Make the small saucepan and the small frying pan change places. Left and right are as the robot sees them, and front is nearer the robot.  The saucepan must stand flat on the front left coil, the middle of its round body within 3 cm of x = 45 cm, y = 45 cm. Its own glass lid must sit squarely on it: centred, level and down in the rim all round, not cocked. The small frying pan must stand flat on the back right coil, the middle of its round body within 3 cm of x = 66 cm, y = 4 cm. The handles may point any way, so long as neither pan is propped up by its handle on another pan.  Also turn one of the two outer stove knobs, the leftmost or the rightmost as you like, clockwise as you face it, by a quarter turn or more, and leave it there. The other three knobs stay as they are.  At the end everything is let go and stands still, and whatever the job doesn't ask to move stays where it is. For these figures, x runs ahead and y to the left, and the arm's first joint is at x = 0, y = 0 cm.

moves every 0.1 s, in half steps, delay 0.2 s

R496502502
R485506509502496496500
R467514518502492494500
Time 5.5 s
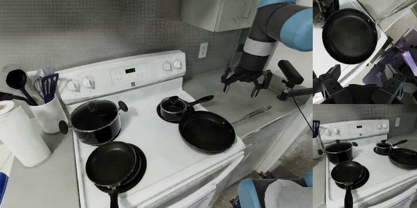C538 R573583369500600502596501472085

R442524529505488490500
R414536537509482486500
R382548539513478483500
R346560537517474481500
R310572529523470479500
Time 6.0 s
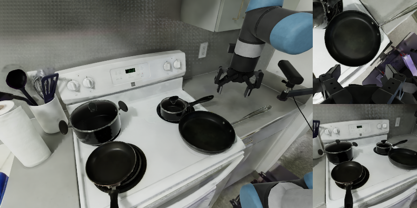C538 R566586373504600505597497478085

R277584511527468482500
R246594486533466484500
R297576478527474490500
R281582449529472492500
R268588417532470496500
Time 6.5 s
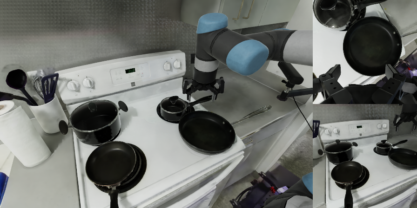C538 R532599376512597521599489493085

R314572425524476497500
R296582392528474500500
R286590358532472504500
R331574378526478505500
R323582346527474510500
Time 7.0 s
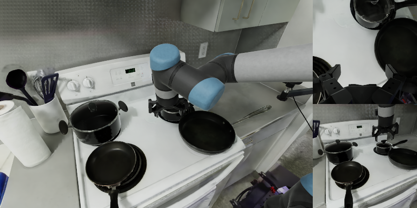C538 R505609365510593535599488504085

R326588318527474512500
R366570348521478511500
R368576324521478513500
R380576313521476515500
R389578299521476517500
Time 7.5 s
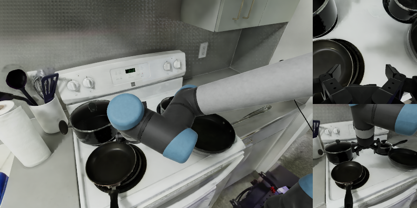C538 R477622340498587549598493516085

R405576302519478517500
R426566325515480515500
R450550367511486513500
R471534412508490508500
R485520447504494504500
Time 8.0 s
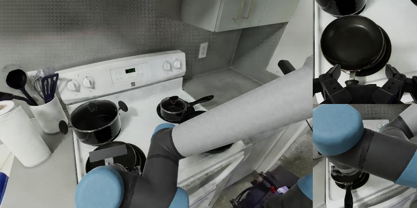C538 R464631313486582556596499526085

R494512472
R499508486
R500506492
R500506496
R500504498
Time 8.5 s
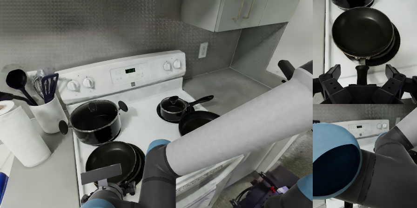C538 R462633309483581556596500528085

hold
hold
hold
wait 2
R500510500500502500460
R500518498500502500460
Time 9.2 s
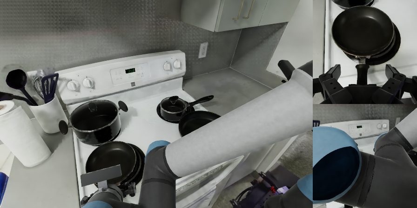C538 R462634308484581556596500528085

R500526498500502500460
R500530498
R500530498500500500471
R500528498500500500484
R502526498
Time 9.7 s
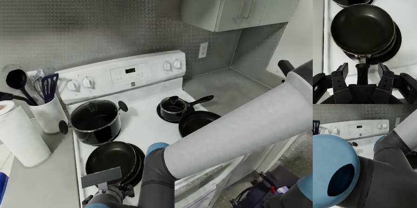C538 R462636308484581557596500528045

R502526498
R502524498
R502522498
R502520498
R504520498
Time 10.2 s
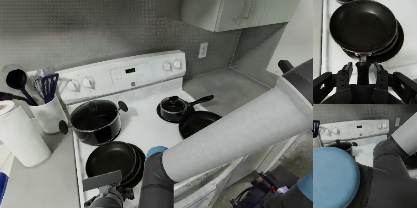C538 R462640308484581557596500528042

R504518498
R504516500
R504514500
R502514500
R502512500
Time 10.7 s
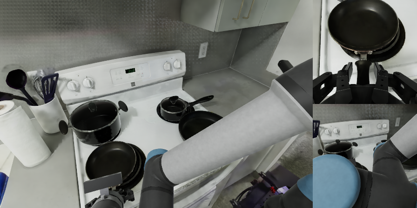C538 R462642308484581557596500528042

R502512500
R504512500
R504512500
R504512498
R504512498
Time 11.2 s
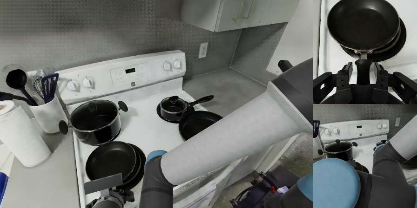C538 R462644308484581557596500528042

R504512498
R504512500
R502510500
R502510500
R502508500
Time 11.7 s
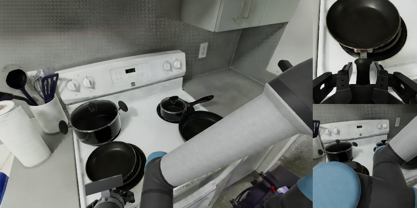C538 R462645308484581557596500528042

R502506500
R504504500
R504504500
R504502500
hold
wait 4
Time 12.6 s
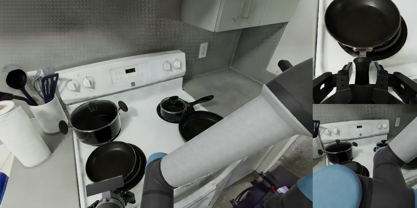C538 R462646308484581556596500528042

R498498500500500500460
R498498500500500500460
R498498500500500500460
hold
R498498500500500502472
R498498500500500502475
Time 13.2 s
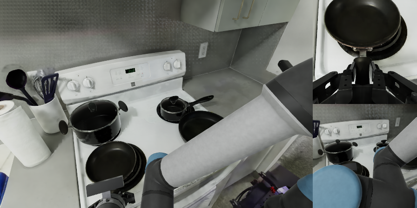C538 R462646308484581556596500528025

R498498500500500502475
R500500500500500500475
hold
hold
hold
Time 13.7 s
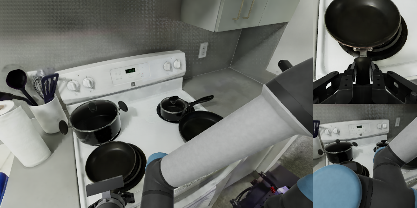C538 R462646308484581557596500528025

hold
R504484502504500502490
R506468504508500502490
R521448517510500503490
R532432528510500503490
R550418539508500502490
R561410550506500502490
R569406556
R575404560506500502490
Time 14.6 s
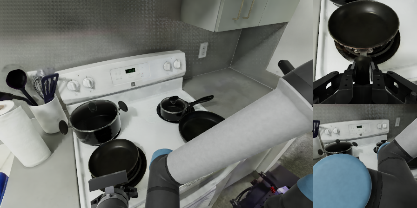C538 R467636312483578560596500528025

R571410558
R567418554
R548440539
R533460526
R519478515
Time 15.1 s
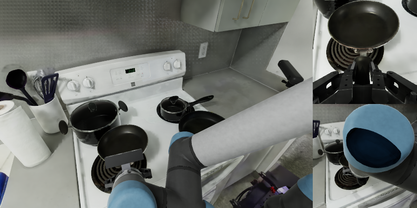C538 R477623320482577562596500528025

R510488509
R506494504
R502496502
hold
hold
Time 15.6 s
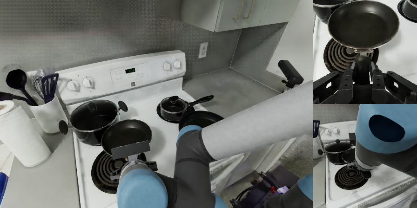C538 R479621321482577562596500528025

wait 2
R500506504
R505518516498498500490
R514534535496496500490
R527554558494494500490
R540572578492490500490
R555584595492486502490
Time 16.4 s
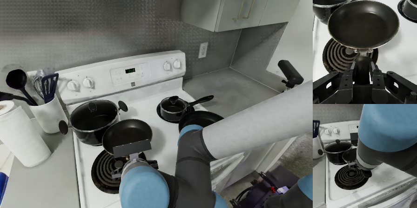C538 R480624325481577560596501529025

R570590606494484504490
R584588609496480504490
R596580608500478506490
R602570600504476506490
R607554588508476506490
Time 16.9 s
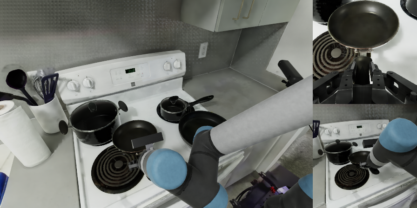C538 R489636339476579556593503536025

R606540574512476507490
R601524560514478507490
R592514545514480505490
R576506532514484505490
R557502521512488503490
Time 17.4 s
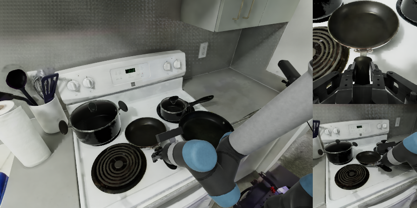C538 R506642352465575557588504548025

R535500512508492502490
R520500507504496500490
R510500503
R504500500
hold
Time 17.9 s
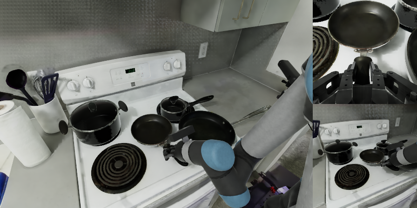C538 R512642354463572558586503551025

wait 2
R500502500
R500504500
R500506500
R500508500
R500510500
R500510500
R500510500
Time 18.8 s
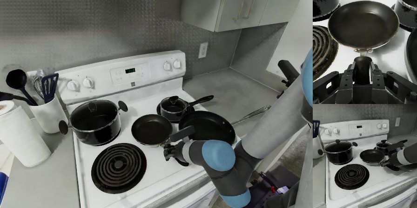C538 R512643354463572558586503552025

R500508500
R500508500
R500510500
R500510500
R500510500
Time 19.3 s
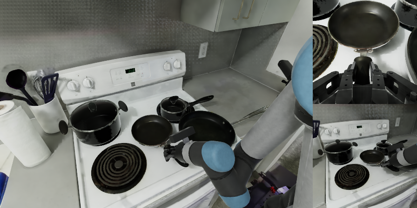C538 R512644354463572558586503552025

R500510500
R500510500
R500510500
R500510500
R500510500
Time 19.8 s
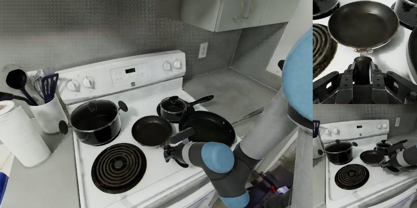C538 R512645354463572558586503552025

R500510500
R500510500
R500510500
R500510500
R500510500
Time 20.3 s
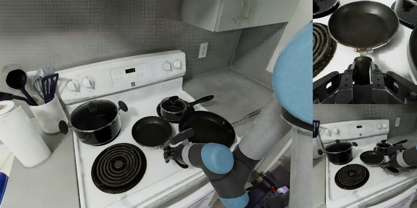C538 R512647354463572558586503552025

R500510500
R500510500
R500510500
R500510500
R500510500
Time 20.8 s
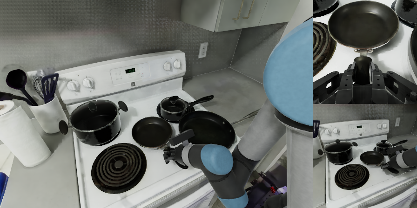C538 R512648354463572558586503552025

R500510500
R500510500
R500510500
R500510502
R500508502
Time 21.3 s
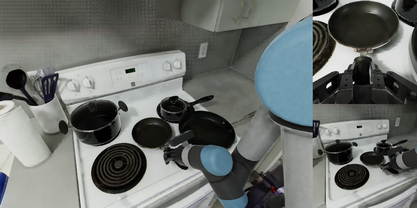C538 R512649354463572558586503552025

R500508502
R500500500
hold
hold
hold
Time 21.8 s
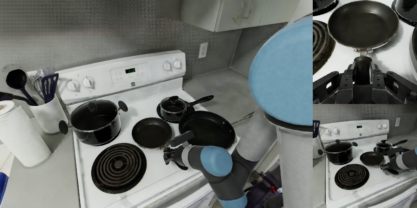C538 R512649354462572558586503552025

hold
hold
hold
R500502500500500500525
R500502500500500500525
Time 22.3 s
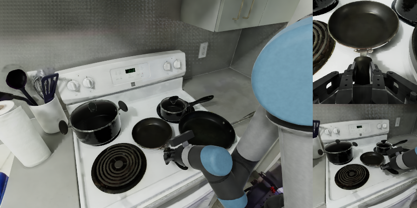C538 R512649354463572558586503552025

R500502500500500500525
R500500500500500500525
R500500500500500500519
R500500500500500500505
hold
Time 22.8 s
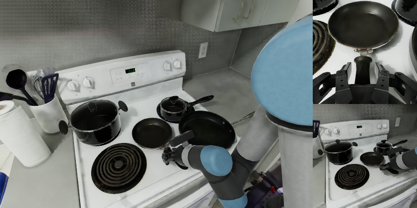C538 R512649354463572558586503552050

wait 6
R500476502
R500454502
R511418523
R520390541
R531370562
R540360576
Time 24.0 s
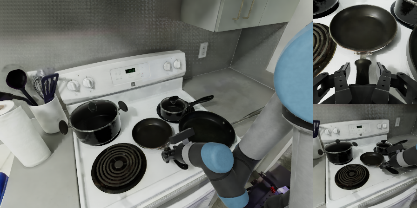C538 R513641356463572558586503552050

R545356587
R549354591
R549358591
R547360589
R536394566
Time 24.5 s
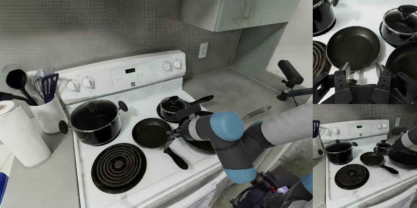C538 R519620369463573558586503552050

R526428544
R515458525
R509478513
R504488506
R502494502
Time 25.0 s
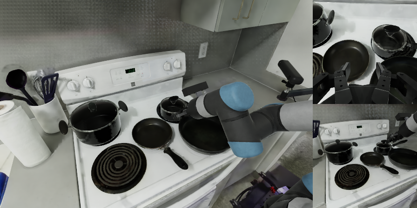C538 R522610375463572558586503552050

R502496502
hold
hold
hold
hold
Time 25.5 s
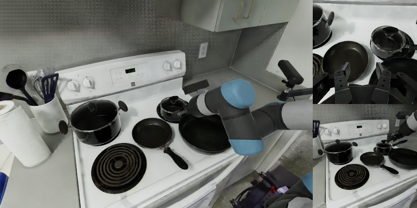C538 R523609376463572558585502552050

hold
R500502502
R500506508500496496500
R501510520499492490500
R502516534497486484500
R505522548495478478500
R508528563492472473500
R512534575490466469500
R517538585488460465500
R523542593486454465500
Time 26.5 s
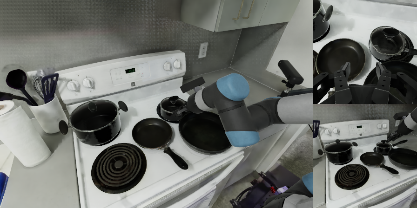C538 R523612382465577553580495560050

R528544600484448465500
R536546604484444467500
R542548607482442469500
R548548609482440473500
R554546607481438479500
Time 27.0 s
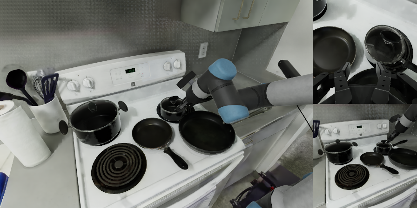C538 R528619399468588536557487581050

R560546604481436485500
R564542600481438489500
R567540594482438495500
R567536588484442499500
R567534582486446503500
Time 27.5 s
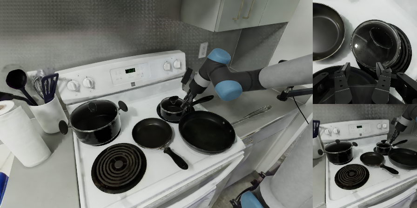C538 R537625414467593517527492596050

R566530574488450505500
R562526566490454507500
R557522555491460510500
R549518547493466510500
R540514536496474508500
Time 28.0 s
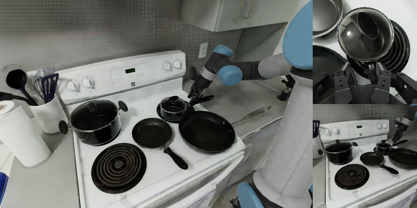C538 R545629424463593504504498600050

R529510526496482506500
R519508515498488504500
R512506509498494502500
R506504504
R502502502
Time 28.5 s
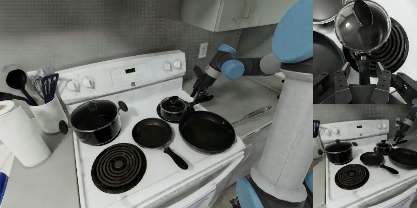C538 R550631429460592498493499600050

hold
hold
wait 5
R500510500500500502492
R502518500500500502492
R502526500500500504492
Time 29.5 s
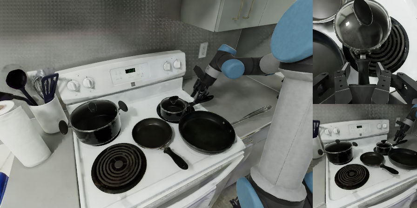C538 R550631429460591497492500600050

R502530500
R500532498
R500530498500498502500
R500528498
R500526498
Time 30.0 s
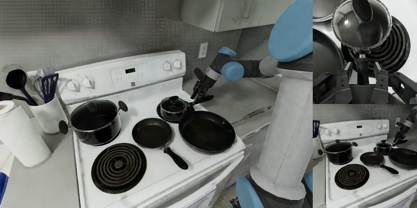C538 R551635430458591497492500600042

R500524498498498502500
R500522498
R500520498
R500518498
R500516498
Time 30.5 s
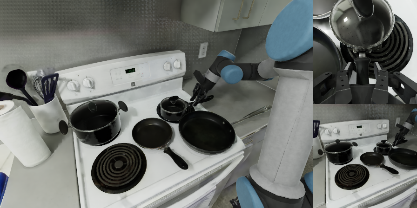C538 R551638430458591496491500600042

R500514498
R500514498500500502500
R500512498
R500512498
R500512498
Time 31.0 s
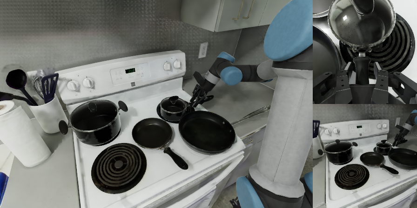C538 R551640430457590496491501600042

R500512498
R500512498
R500512496
R500510496
R502510496
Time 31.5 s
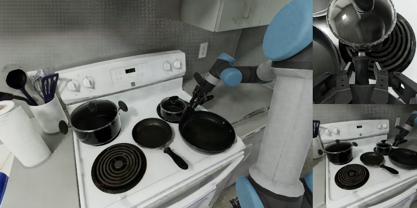C538 R551641430457590496491501600042

R502510498500500502500
R500510498
R500510498
R500508498
R500506498
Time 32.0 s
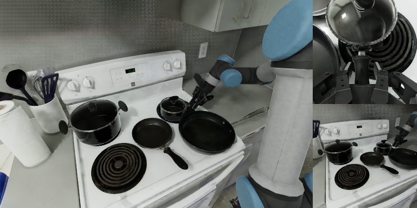C538 R551642430456590496491500600042

R500504496
R500502496
hold
hold
hold
hold
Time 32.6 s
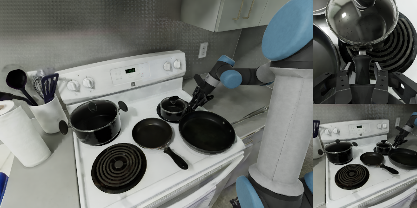C538 R551643429456590495491501600042

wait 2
R500498502500500500460
R500498502500500500460
R500498502500500500460
hold
R500498502500500500472
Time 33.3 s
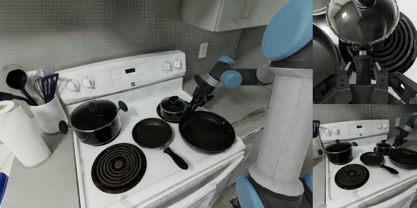C538 R551643429456590495491501600026

R500498502500500500476
R500498502500500500476
R500500502500500500476
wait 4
R494484496500498502490
R490464493502498504490
R480440473502498506490
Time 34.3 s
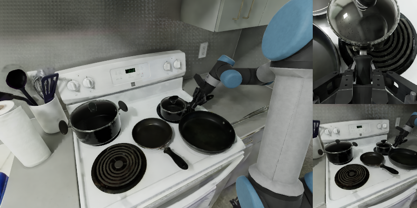C538 R551643429456590495491501600024

R471418454502498508490
R462406432502500508490
R455400413500500508490
R450398401500500508490
R448396395500500506490
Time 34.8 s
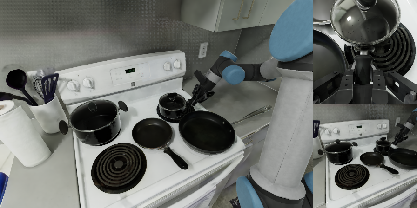C538 R548633424453588496491500600023

R448396391500500506490
R448396389500500506490
R448396387500500506490
R448396387498500508490
R450404395498500506490
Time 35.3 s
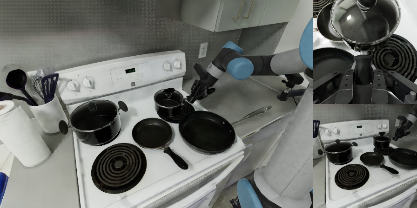C538 R540615408450587496491500600023

R454412401498498506490
R466436428
R477458451
R486478469
R491490481
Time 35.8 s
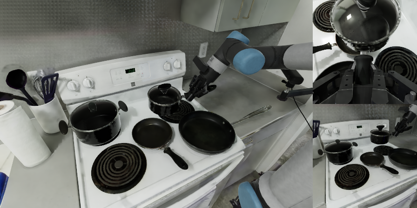C538 R534604396448585495490500600023

R495496488
R496498492
R496500496
hold
hold
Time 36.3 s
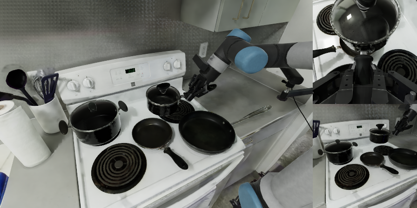C538 R533603393448585494490500599023

hold
R502502504
R502502504
R498504502
R488512497500502498490
R473524488500504494490
R453538477498508492490
R434554464499510488490
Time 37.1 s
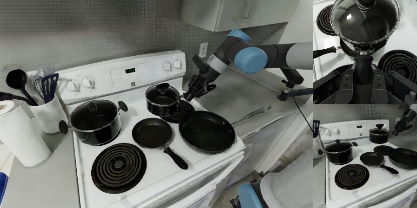C538 R532603393448585495490500600023

R417566451499514486490
R399576436501518484490
R388582421501522484490
R379586405503524486490
R374586391505528488490
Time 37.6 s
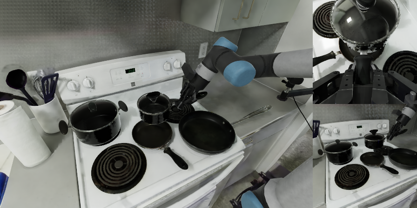C538 R519614385454589498498501600023

R373584377506530492490
R376578363508532496490
R382572353508532502490
R393562346508534506490
R405554344507532510490
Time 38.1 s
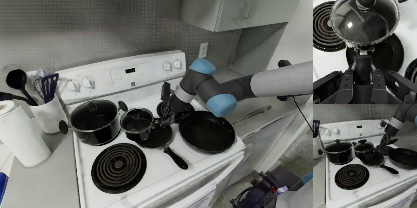C538 R501625369458591507512498599023

R419544345507532514490
R432534352505530516490
R448526365503526518490
R459520381501522518490
R472514402501518516490
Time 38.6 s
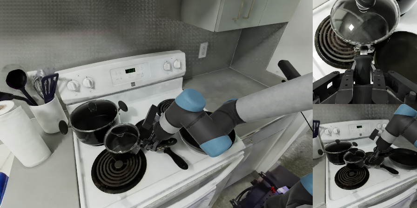C538 R488632346455587517528496596023

R480508429501514512490
R489506455502508508490
R495502476500506504490
R499502488
R500500496
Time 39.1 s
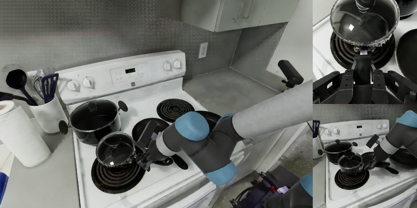C538 R484634334450584521536498593023

hold
hold
hold
R500502500
R500504500
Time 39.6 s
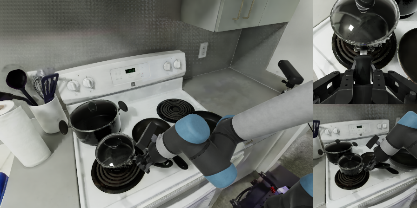C538 R484634334450584521537499593023

R500506500
R500508500
R500508500
R500508500
R500508500
R500508500
R500508500
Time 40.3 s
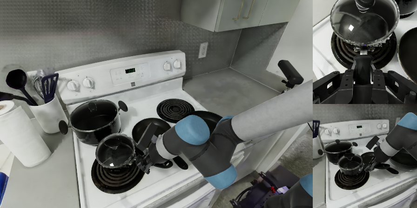C538 R484635334450584521537498593023

R500508500
R500508500
R500508500
R500510500
R500510500
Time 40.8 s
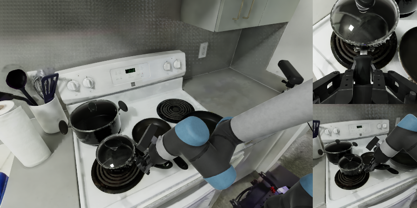C538 R484636334450584521537498593023

R500510500
R500508500
R500508500
R500508500
R500508500
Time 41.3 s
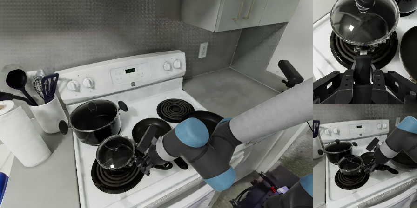C538 R484637334450584521537498593023

R500508500
R500508500
R500510500
R500510500
R500508500
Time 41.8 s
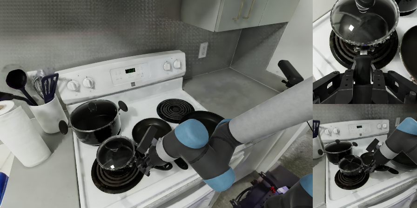C538 R484638334450584521537498593023

R500508500
R500508500
R500508500
R500508500
R500510500
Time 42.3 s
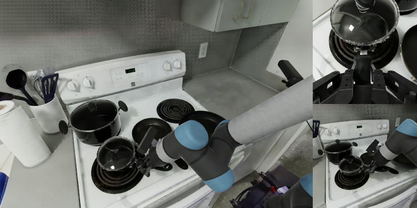C538 R484640334450584521537498593023

R500510500
R500510500
R500508500
R500508500
R500508500
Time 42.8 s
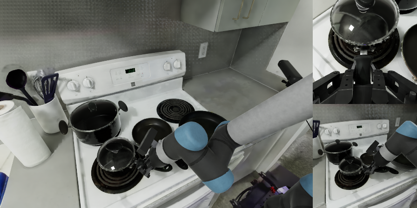C538 R484641334450584521537498593023

R500508500
R500508500
R500508500
R500510500
R500510500
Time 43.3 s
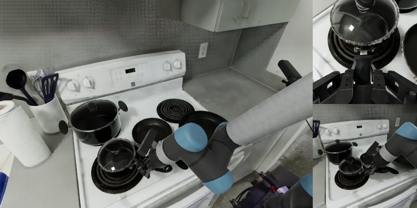C538 R484642334450584521537498593023

R500508500
R500508500
R500508500
R500508500
R500510500
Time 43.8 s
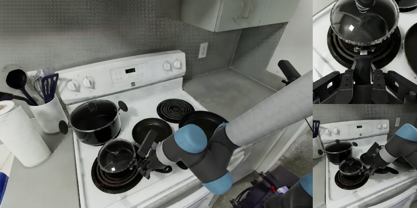C538 R484643334450584521537498593023

R500510500
R500512500
R500500500
R500500500
R502498500
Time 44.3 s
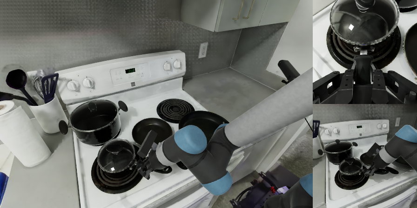C538 R484644334450584521537498593023

hold
hold
hold
hold
R500498500500500500528
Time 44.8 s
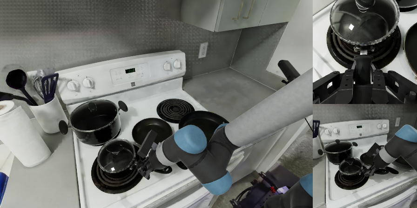C538 R484643334450584521537498593023

R500498500500500500528
R500500500500500500528
R500500502502500502528
R500500502502500502520
R500500502500500502505
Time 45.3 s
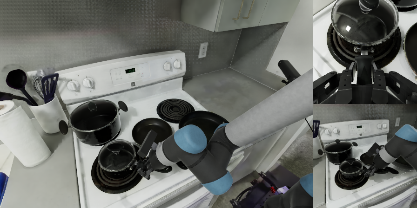C538 R484643334450584521537498593045

hold
hold
R502504498
R500504498
hold
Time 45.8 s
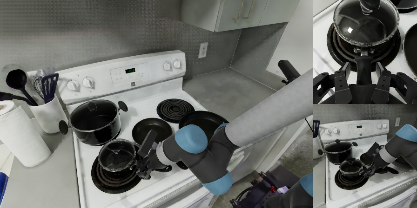C538 R484643334449583521537499593050

hold
hold
R500474500
R502450500
R515410511
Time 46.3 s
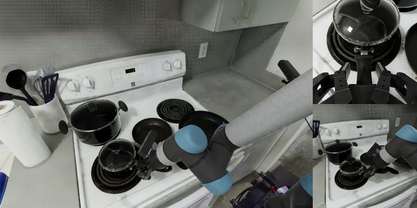C538 R484643334449584521537499593050

R527376520
R540358530
R548350537
R540382530
R529418522
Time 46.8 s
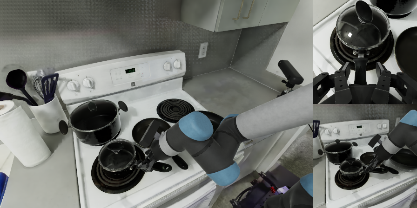C538 R489627337450584521537499593050

R517450513
R508472506
R502484504
R500488504
R500492502
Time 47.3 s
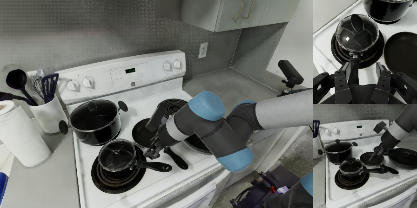C538 R492619338450584521537499593050

R500494502
hold
hold
hold
hold
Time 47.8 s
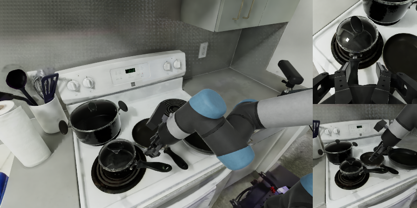C538 R492618339449584521537499593050

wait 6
R504510504500506498500
R515528519500520498500
R534552538500538498500
R557576555500560500500
R578590567502578502500
R596596572502590504500
R606590568504592508500
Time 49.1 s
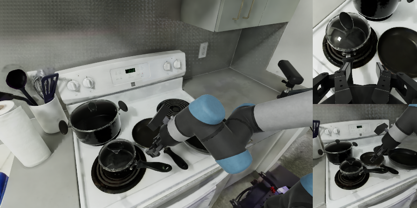C538 R496625344454584530553498585050

R603576558506584508500
R586556543506566508500
R561536527504546506500
R537520516502528504500
R522510507502514502500
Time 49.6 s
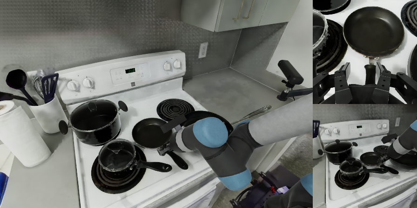C538 R510637353468581549584500555050

R512506503500508500500
R506504500
R504502500
hold
hold
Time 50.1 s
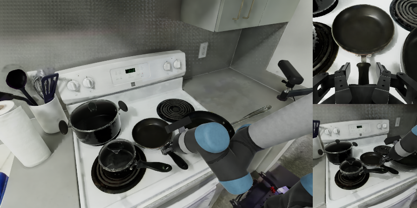C538 R512637354470581551586500550050

hold
hold
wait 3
R498508500502498500492
R498516502502498500492
R498524502500498500492
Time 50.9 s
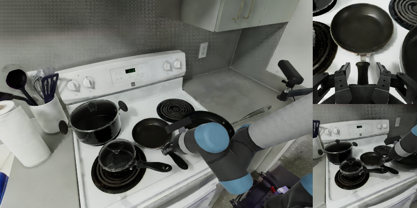C538 R512638354471581551586500550050

R500528502
R500530502
R500528502
R500526502
R502524502
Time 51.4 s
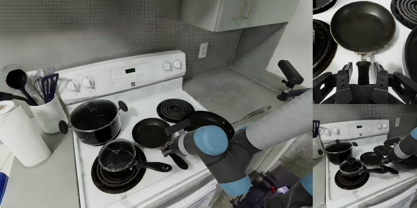C538 R512641354470581550586500551042

R502522502500500500500
R502522502
R502520502
R502518502
R502516502
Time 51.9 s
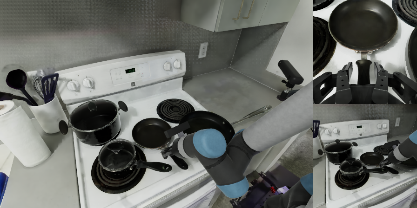C538 R512644354470581550586500551042

R502514502
R502514504
R502512504
R502512504500498500500
R502512502
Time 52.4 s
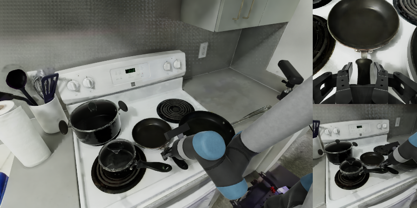C538 R512646354470581550586500552042

R502512502
R502510502
R502510502
R502510502
R502510502
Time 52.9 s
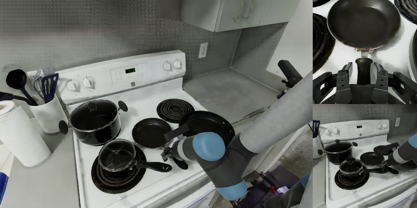C538 R511647354469581550585500552042

R502512502
R502510502
R502508502
R502506502
R504504502
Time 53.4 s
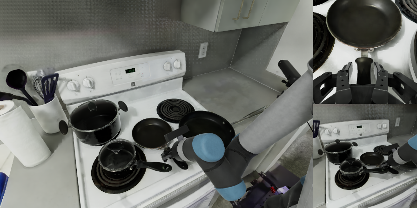C538 R511649354469581550585500553042

R504504502
R502502502
hold
hold
hold
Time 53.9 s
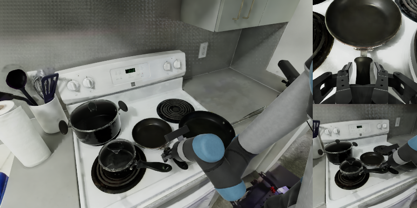C538 R512649354470581550585500552042

hold
R500500500500500500460
R500500500500500500460
R500500500500500500460
hold
R500500500500500500472
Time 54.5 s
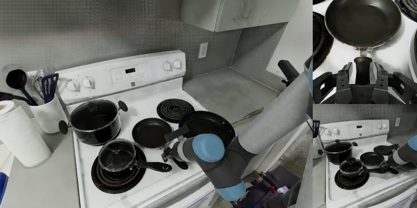C538 R512649354470581550585500552027

R500500500500500500475
R500500500500500500475
R500500500500500500475
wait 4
R500484500504500502490
R500470502508502504490
R500446502510502507490
R500424502512502509490
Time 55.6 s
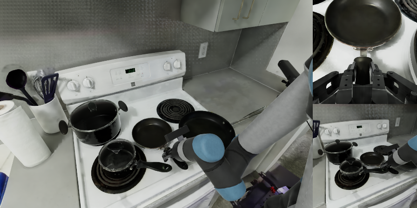C538 R512649354469581550585500552026

R498414500510500507490
R498410500510500507490
R498430500506500504490
R498450500
R498468500
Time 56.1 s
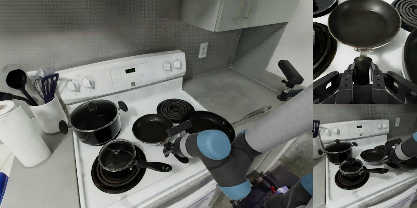C538 R512637354467577554586500552025

R498482500
R498488500
R498492500
R498496500
hold
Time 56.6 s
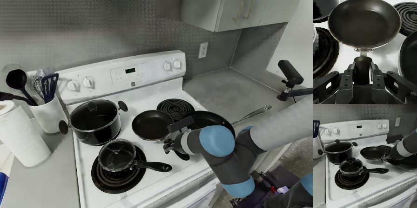C538 R512634354467577555586500552025

hold
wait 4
R499504512500506500490
R499508546498520500490
R501514592496540498490
R504522644494562498490
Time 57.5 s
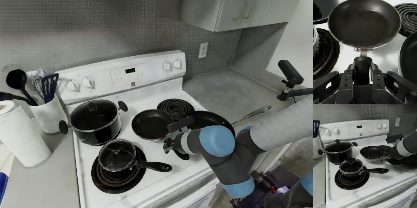C538 R512634356468576556587500549025

R511530689494584498490
R520536717496598498490
R529538726502602498490
R536536718506600498490
R537530690508588498490
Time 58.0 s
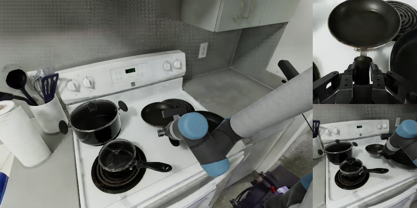C538 R513639383494578562600500509025

R534524646508568498490
R527516596506544498490
R519510557504526498490
R512506529502514498490
R507504514500506498490
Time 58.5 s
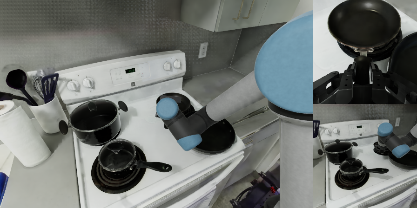C538 R517642403515576564597500477025

R506502508
R506502504
R504500502
hold
hold
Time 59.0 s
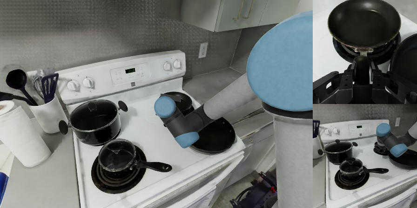C538 R517642405516575564597500475025

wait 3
R500500500
R500502500
R500504500
R500506500
R500510500
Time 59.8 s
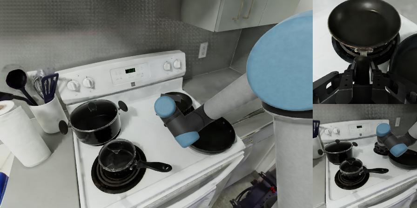C538 R517642405517575564597500475025

R500512498
R500512498
R500512498
R502512498
R502512498
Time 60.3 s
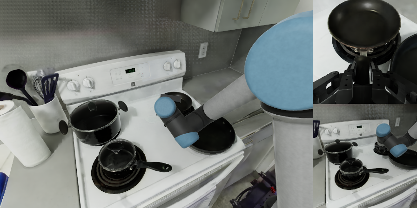C538 R517643405516575564597500475025

R502514498
R502514498
R500514498
R500512498
R500512498
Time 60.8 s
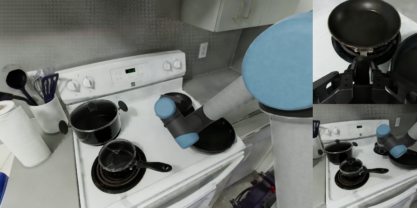C538 R517644405516575564597500475025

R500512498
R500514498
R500514498
R500514496
R500514496
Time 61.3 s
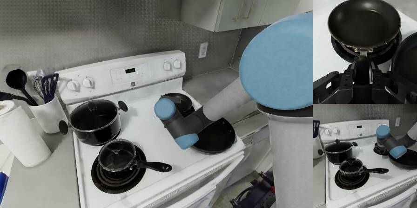C538 R517645405517575564597500475025

R502512496
R502512496
R500512496
R500514496
R500516496
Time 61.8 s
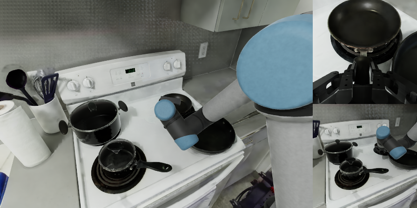C538 R517646405516575564597500475025

R500500500
R500500500
hold
hold
hold
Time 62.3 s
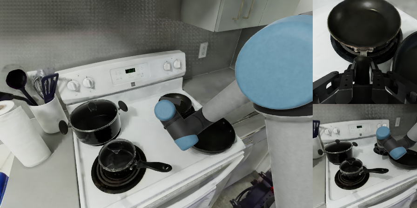C538 R517646405517575564597500475025

hold
hold
R500500500502500500520
R500500500502500500520
R500500500502500500520
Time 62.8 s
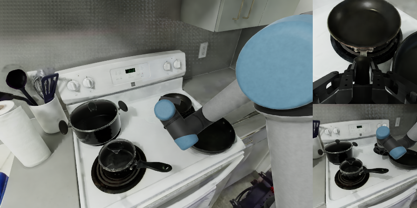C538 R517646405517575564597500475025

R500502498500500500520
R500504498500500500514
R500504498
R500504498
R500504498
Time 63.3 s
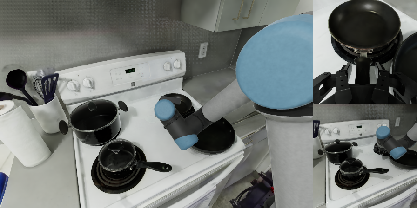C538 R517646406516575564597500475045

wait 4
R500472500
R500444500
R502402508
R503368516
R503386516
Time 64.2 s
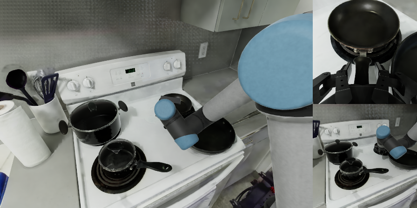C538 R517641405517575564597499475045

R503414514
R503446510
R502468508
R502482506
R500494504
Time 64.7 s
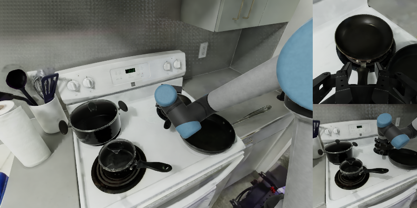C538 R518629407517575564597500475045

hold
R500508500
R500510498
R500510498
R500510498
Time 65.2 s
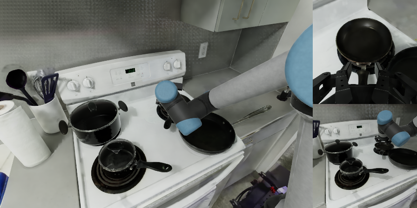C538 R518628407516575564597500475045

R500508498
R500506498
R500504498
hold
hold
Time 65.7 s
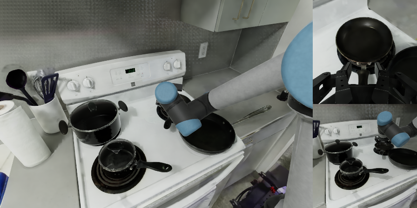C538 R518629407516575564597500475045

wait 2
R498498508500498502500
R494498530500494506500
R488496565501488512500
R486492609505478520500
R487482656510468527500
R495468694520460529500
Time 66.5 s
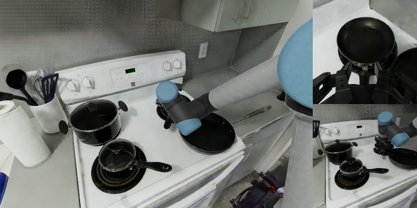C538 R517629413510576565598504480045

R507448725532450530500
R528428742545444525500
R529436690539456518500
R549422687547454511500
R570414678556454503500
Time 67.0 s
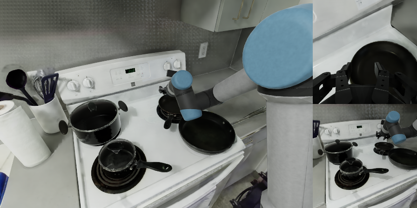C538 R517623442485567573598519503045

R588402675566452498500
R603398662573452490500
R608404638571458486500
R600418608563466484500
R580438575549476485500
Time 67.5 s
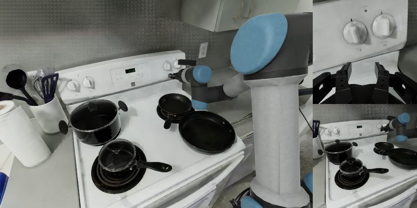C538 R529609469464540585593512534045

R555460547533484490500
R535476526520492493500
R519486515510496497500
R512492509506498498500
R508494506
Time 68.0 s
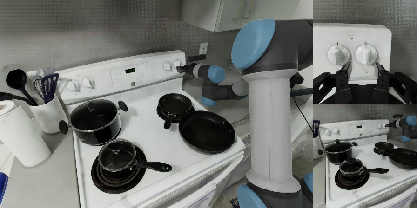C538 R537603476459527587590501543045

R506496504
R504496504
hold
hold
hold
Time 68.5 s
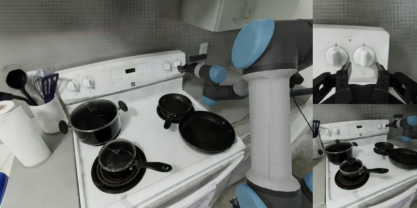C538 R538603476458526587590500543045

hold
hold
R496502504500500500487
R493504510500500500487
R491504516500500500487
R491504518
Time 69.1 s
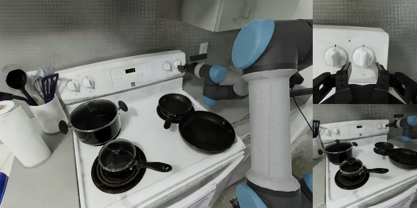C538 R538603477458526587590500543039

R489504517
R489504515
R489504513
R489504513
R489504511
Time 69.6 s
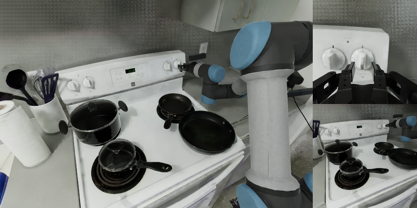C538 R537603480459526587590500543032

R489504509
R489502509
R490502507
R492502508
R492502508
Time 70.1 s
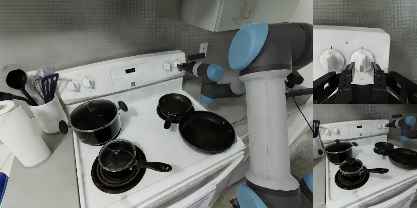C538 R536603481459526587590500543032

R492504506
R492504506
R492504506
R492502506
R492502506
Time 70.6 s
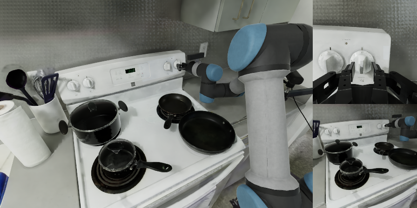C538 R536604483459526587590500543032

R492502506
R492502506
R492502506
R492502504
R492502502
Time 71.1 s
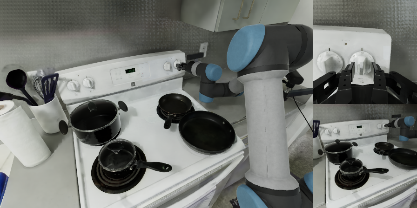C538 R535604484459526587590500543032

R494502500
R494502498
R496502498
R496502498
hold
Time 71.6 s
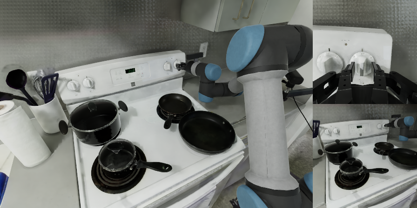C538 R535604484458526587590500543032

hold
hold
hold
hold
R502500500500500500468
R502500500500500500468
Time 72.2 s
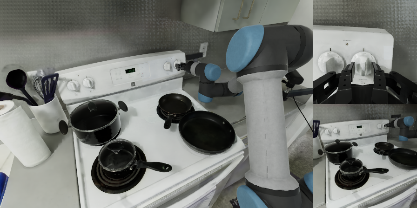C538 R534604484458526587590500543033

R502500500500500500468
hold
R502500500500500500481
R504498496498500500487
R504498496498500500487
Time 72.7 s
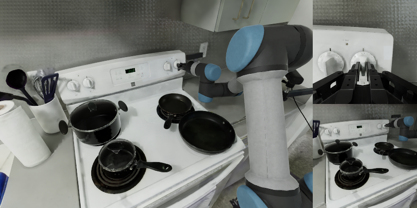C538 R534604484458526587590500543013

R504498496498500500487
R502498496
R502498498
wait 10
R502498498493506516490
R502498498484510531490
R502498498475516555490
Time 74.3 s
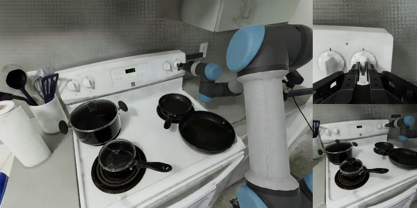C538 R535604484458526587590502543013

R502498498466522572490
R502498498457528590490
R502498500452530601490
R502498500445534613490
R502498500443536621490
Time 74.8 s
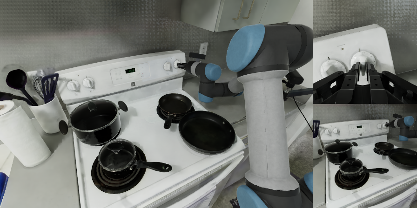C538 R535604484458526587588537530013

R502498498441538625490
R502498498439538629490
R502500498439538627490
R502500498441538625490
R502500498443536617490
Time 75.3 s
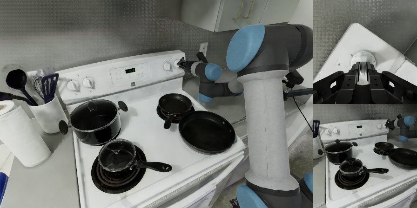C538 R535604484458526587548587497013

R502500498448534611490
R500500498454530598490
R500500500459526586490
R500500500470518562490
R500500500482512539490
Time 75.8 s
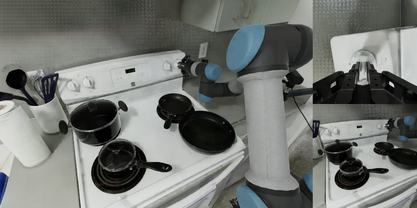C538 R535604483458526587490594467013

R502500500489506521490
R500500500495502512490
hold
hold
hold
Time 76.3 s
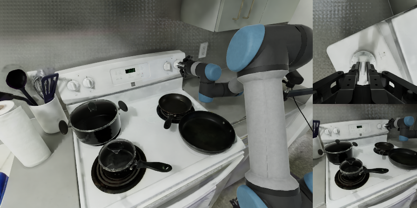C538 R535604483458526587473588460013

hold
hold
R500500500500500498530
R500500500500500498530
R500500500500500498530
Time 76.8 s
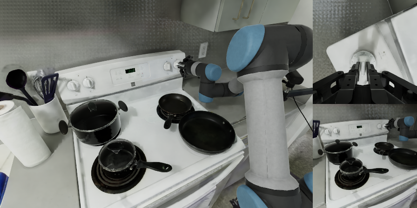C538 R535604483458526587472587460013

R500500500500500498530
R500498500500500498520
R500498500500500500506
hold
hold
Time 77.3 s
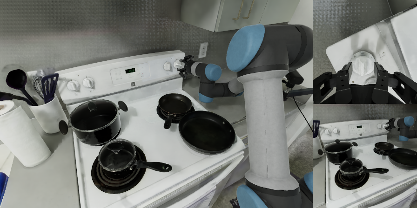C538 R535604484458527587472587460042

R500496500
R500496500
R500496500
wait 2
R505484488
R511470477
R520448457
R529428442
R536420434
R538416432
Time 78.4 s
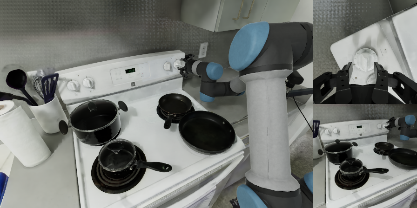C538 R536600480458526587472587460042

R529436448
R522458465
R513478481
R509490490
R506498496
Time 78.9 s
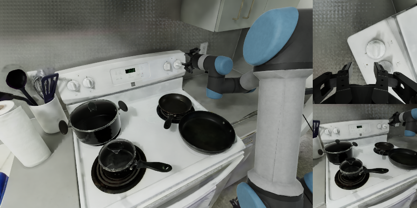C538 R540589472458526587472587460042

R504500498
R504502500
hold
hold
hold
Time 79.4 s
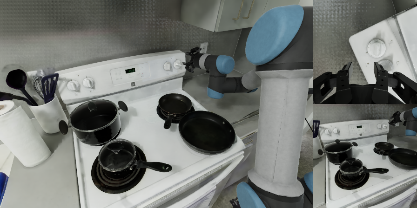C538 R540589471458526587472587460042

hold
hold
hold
hold
hold
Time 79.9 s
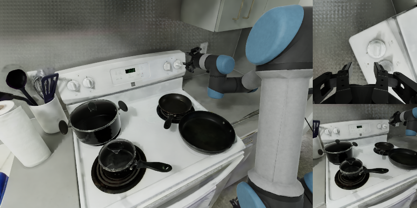C538 R541589471458526587472587460042

hold
hold
hold
hold
hold
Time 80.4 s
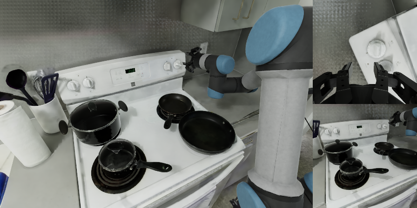C538 R541589471458526587472587460042

done
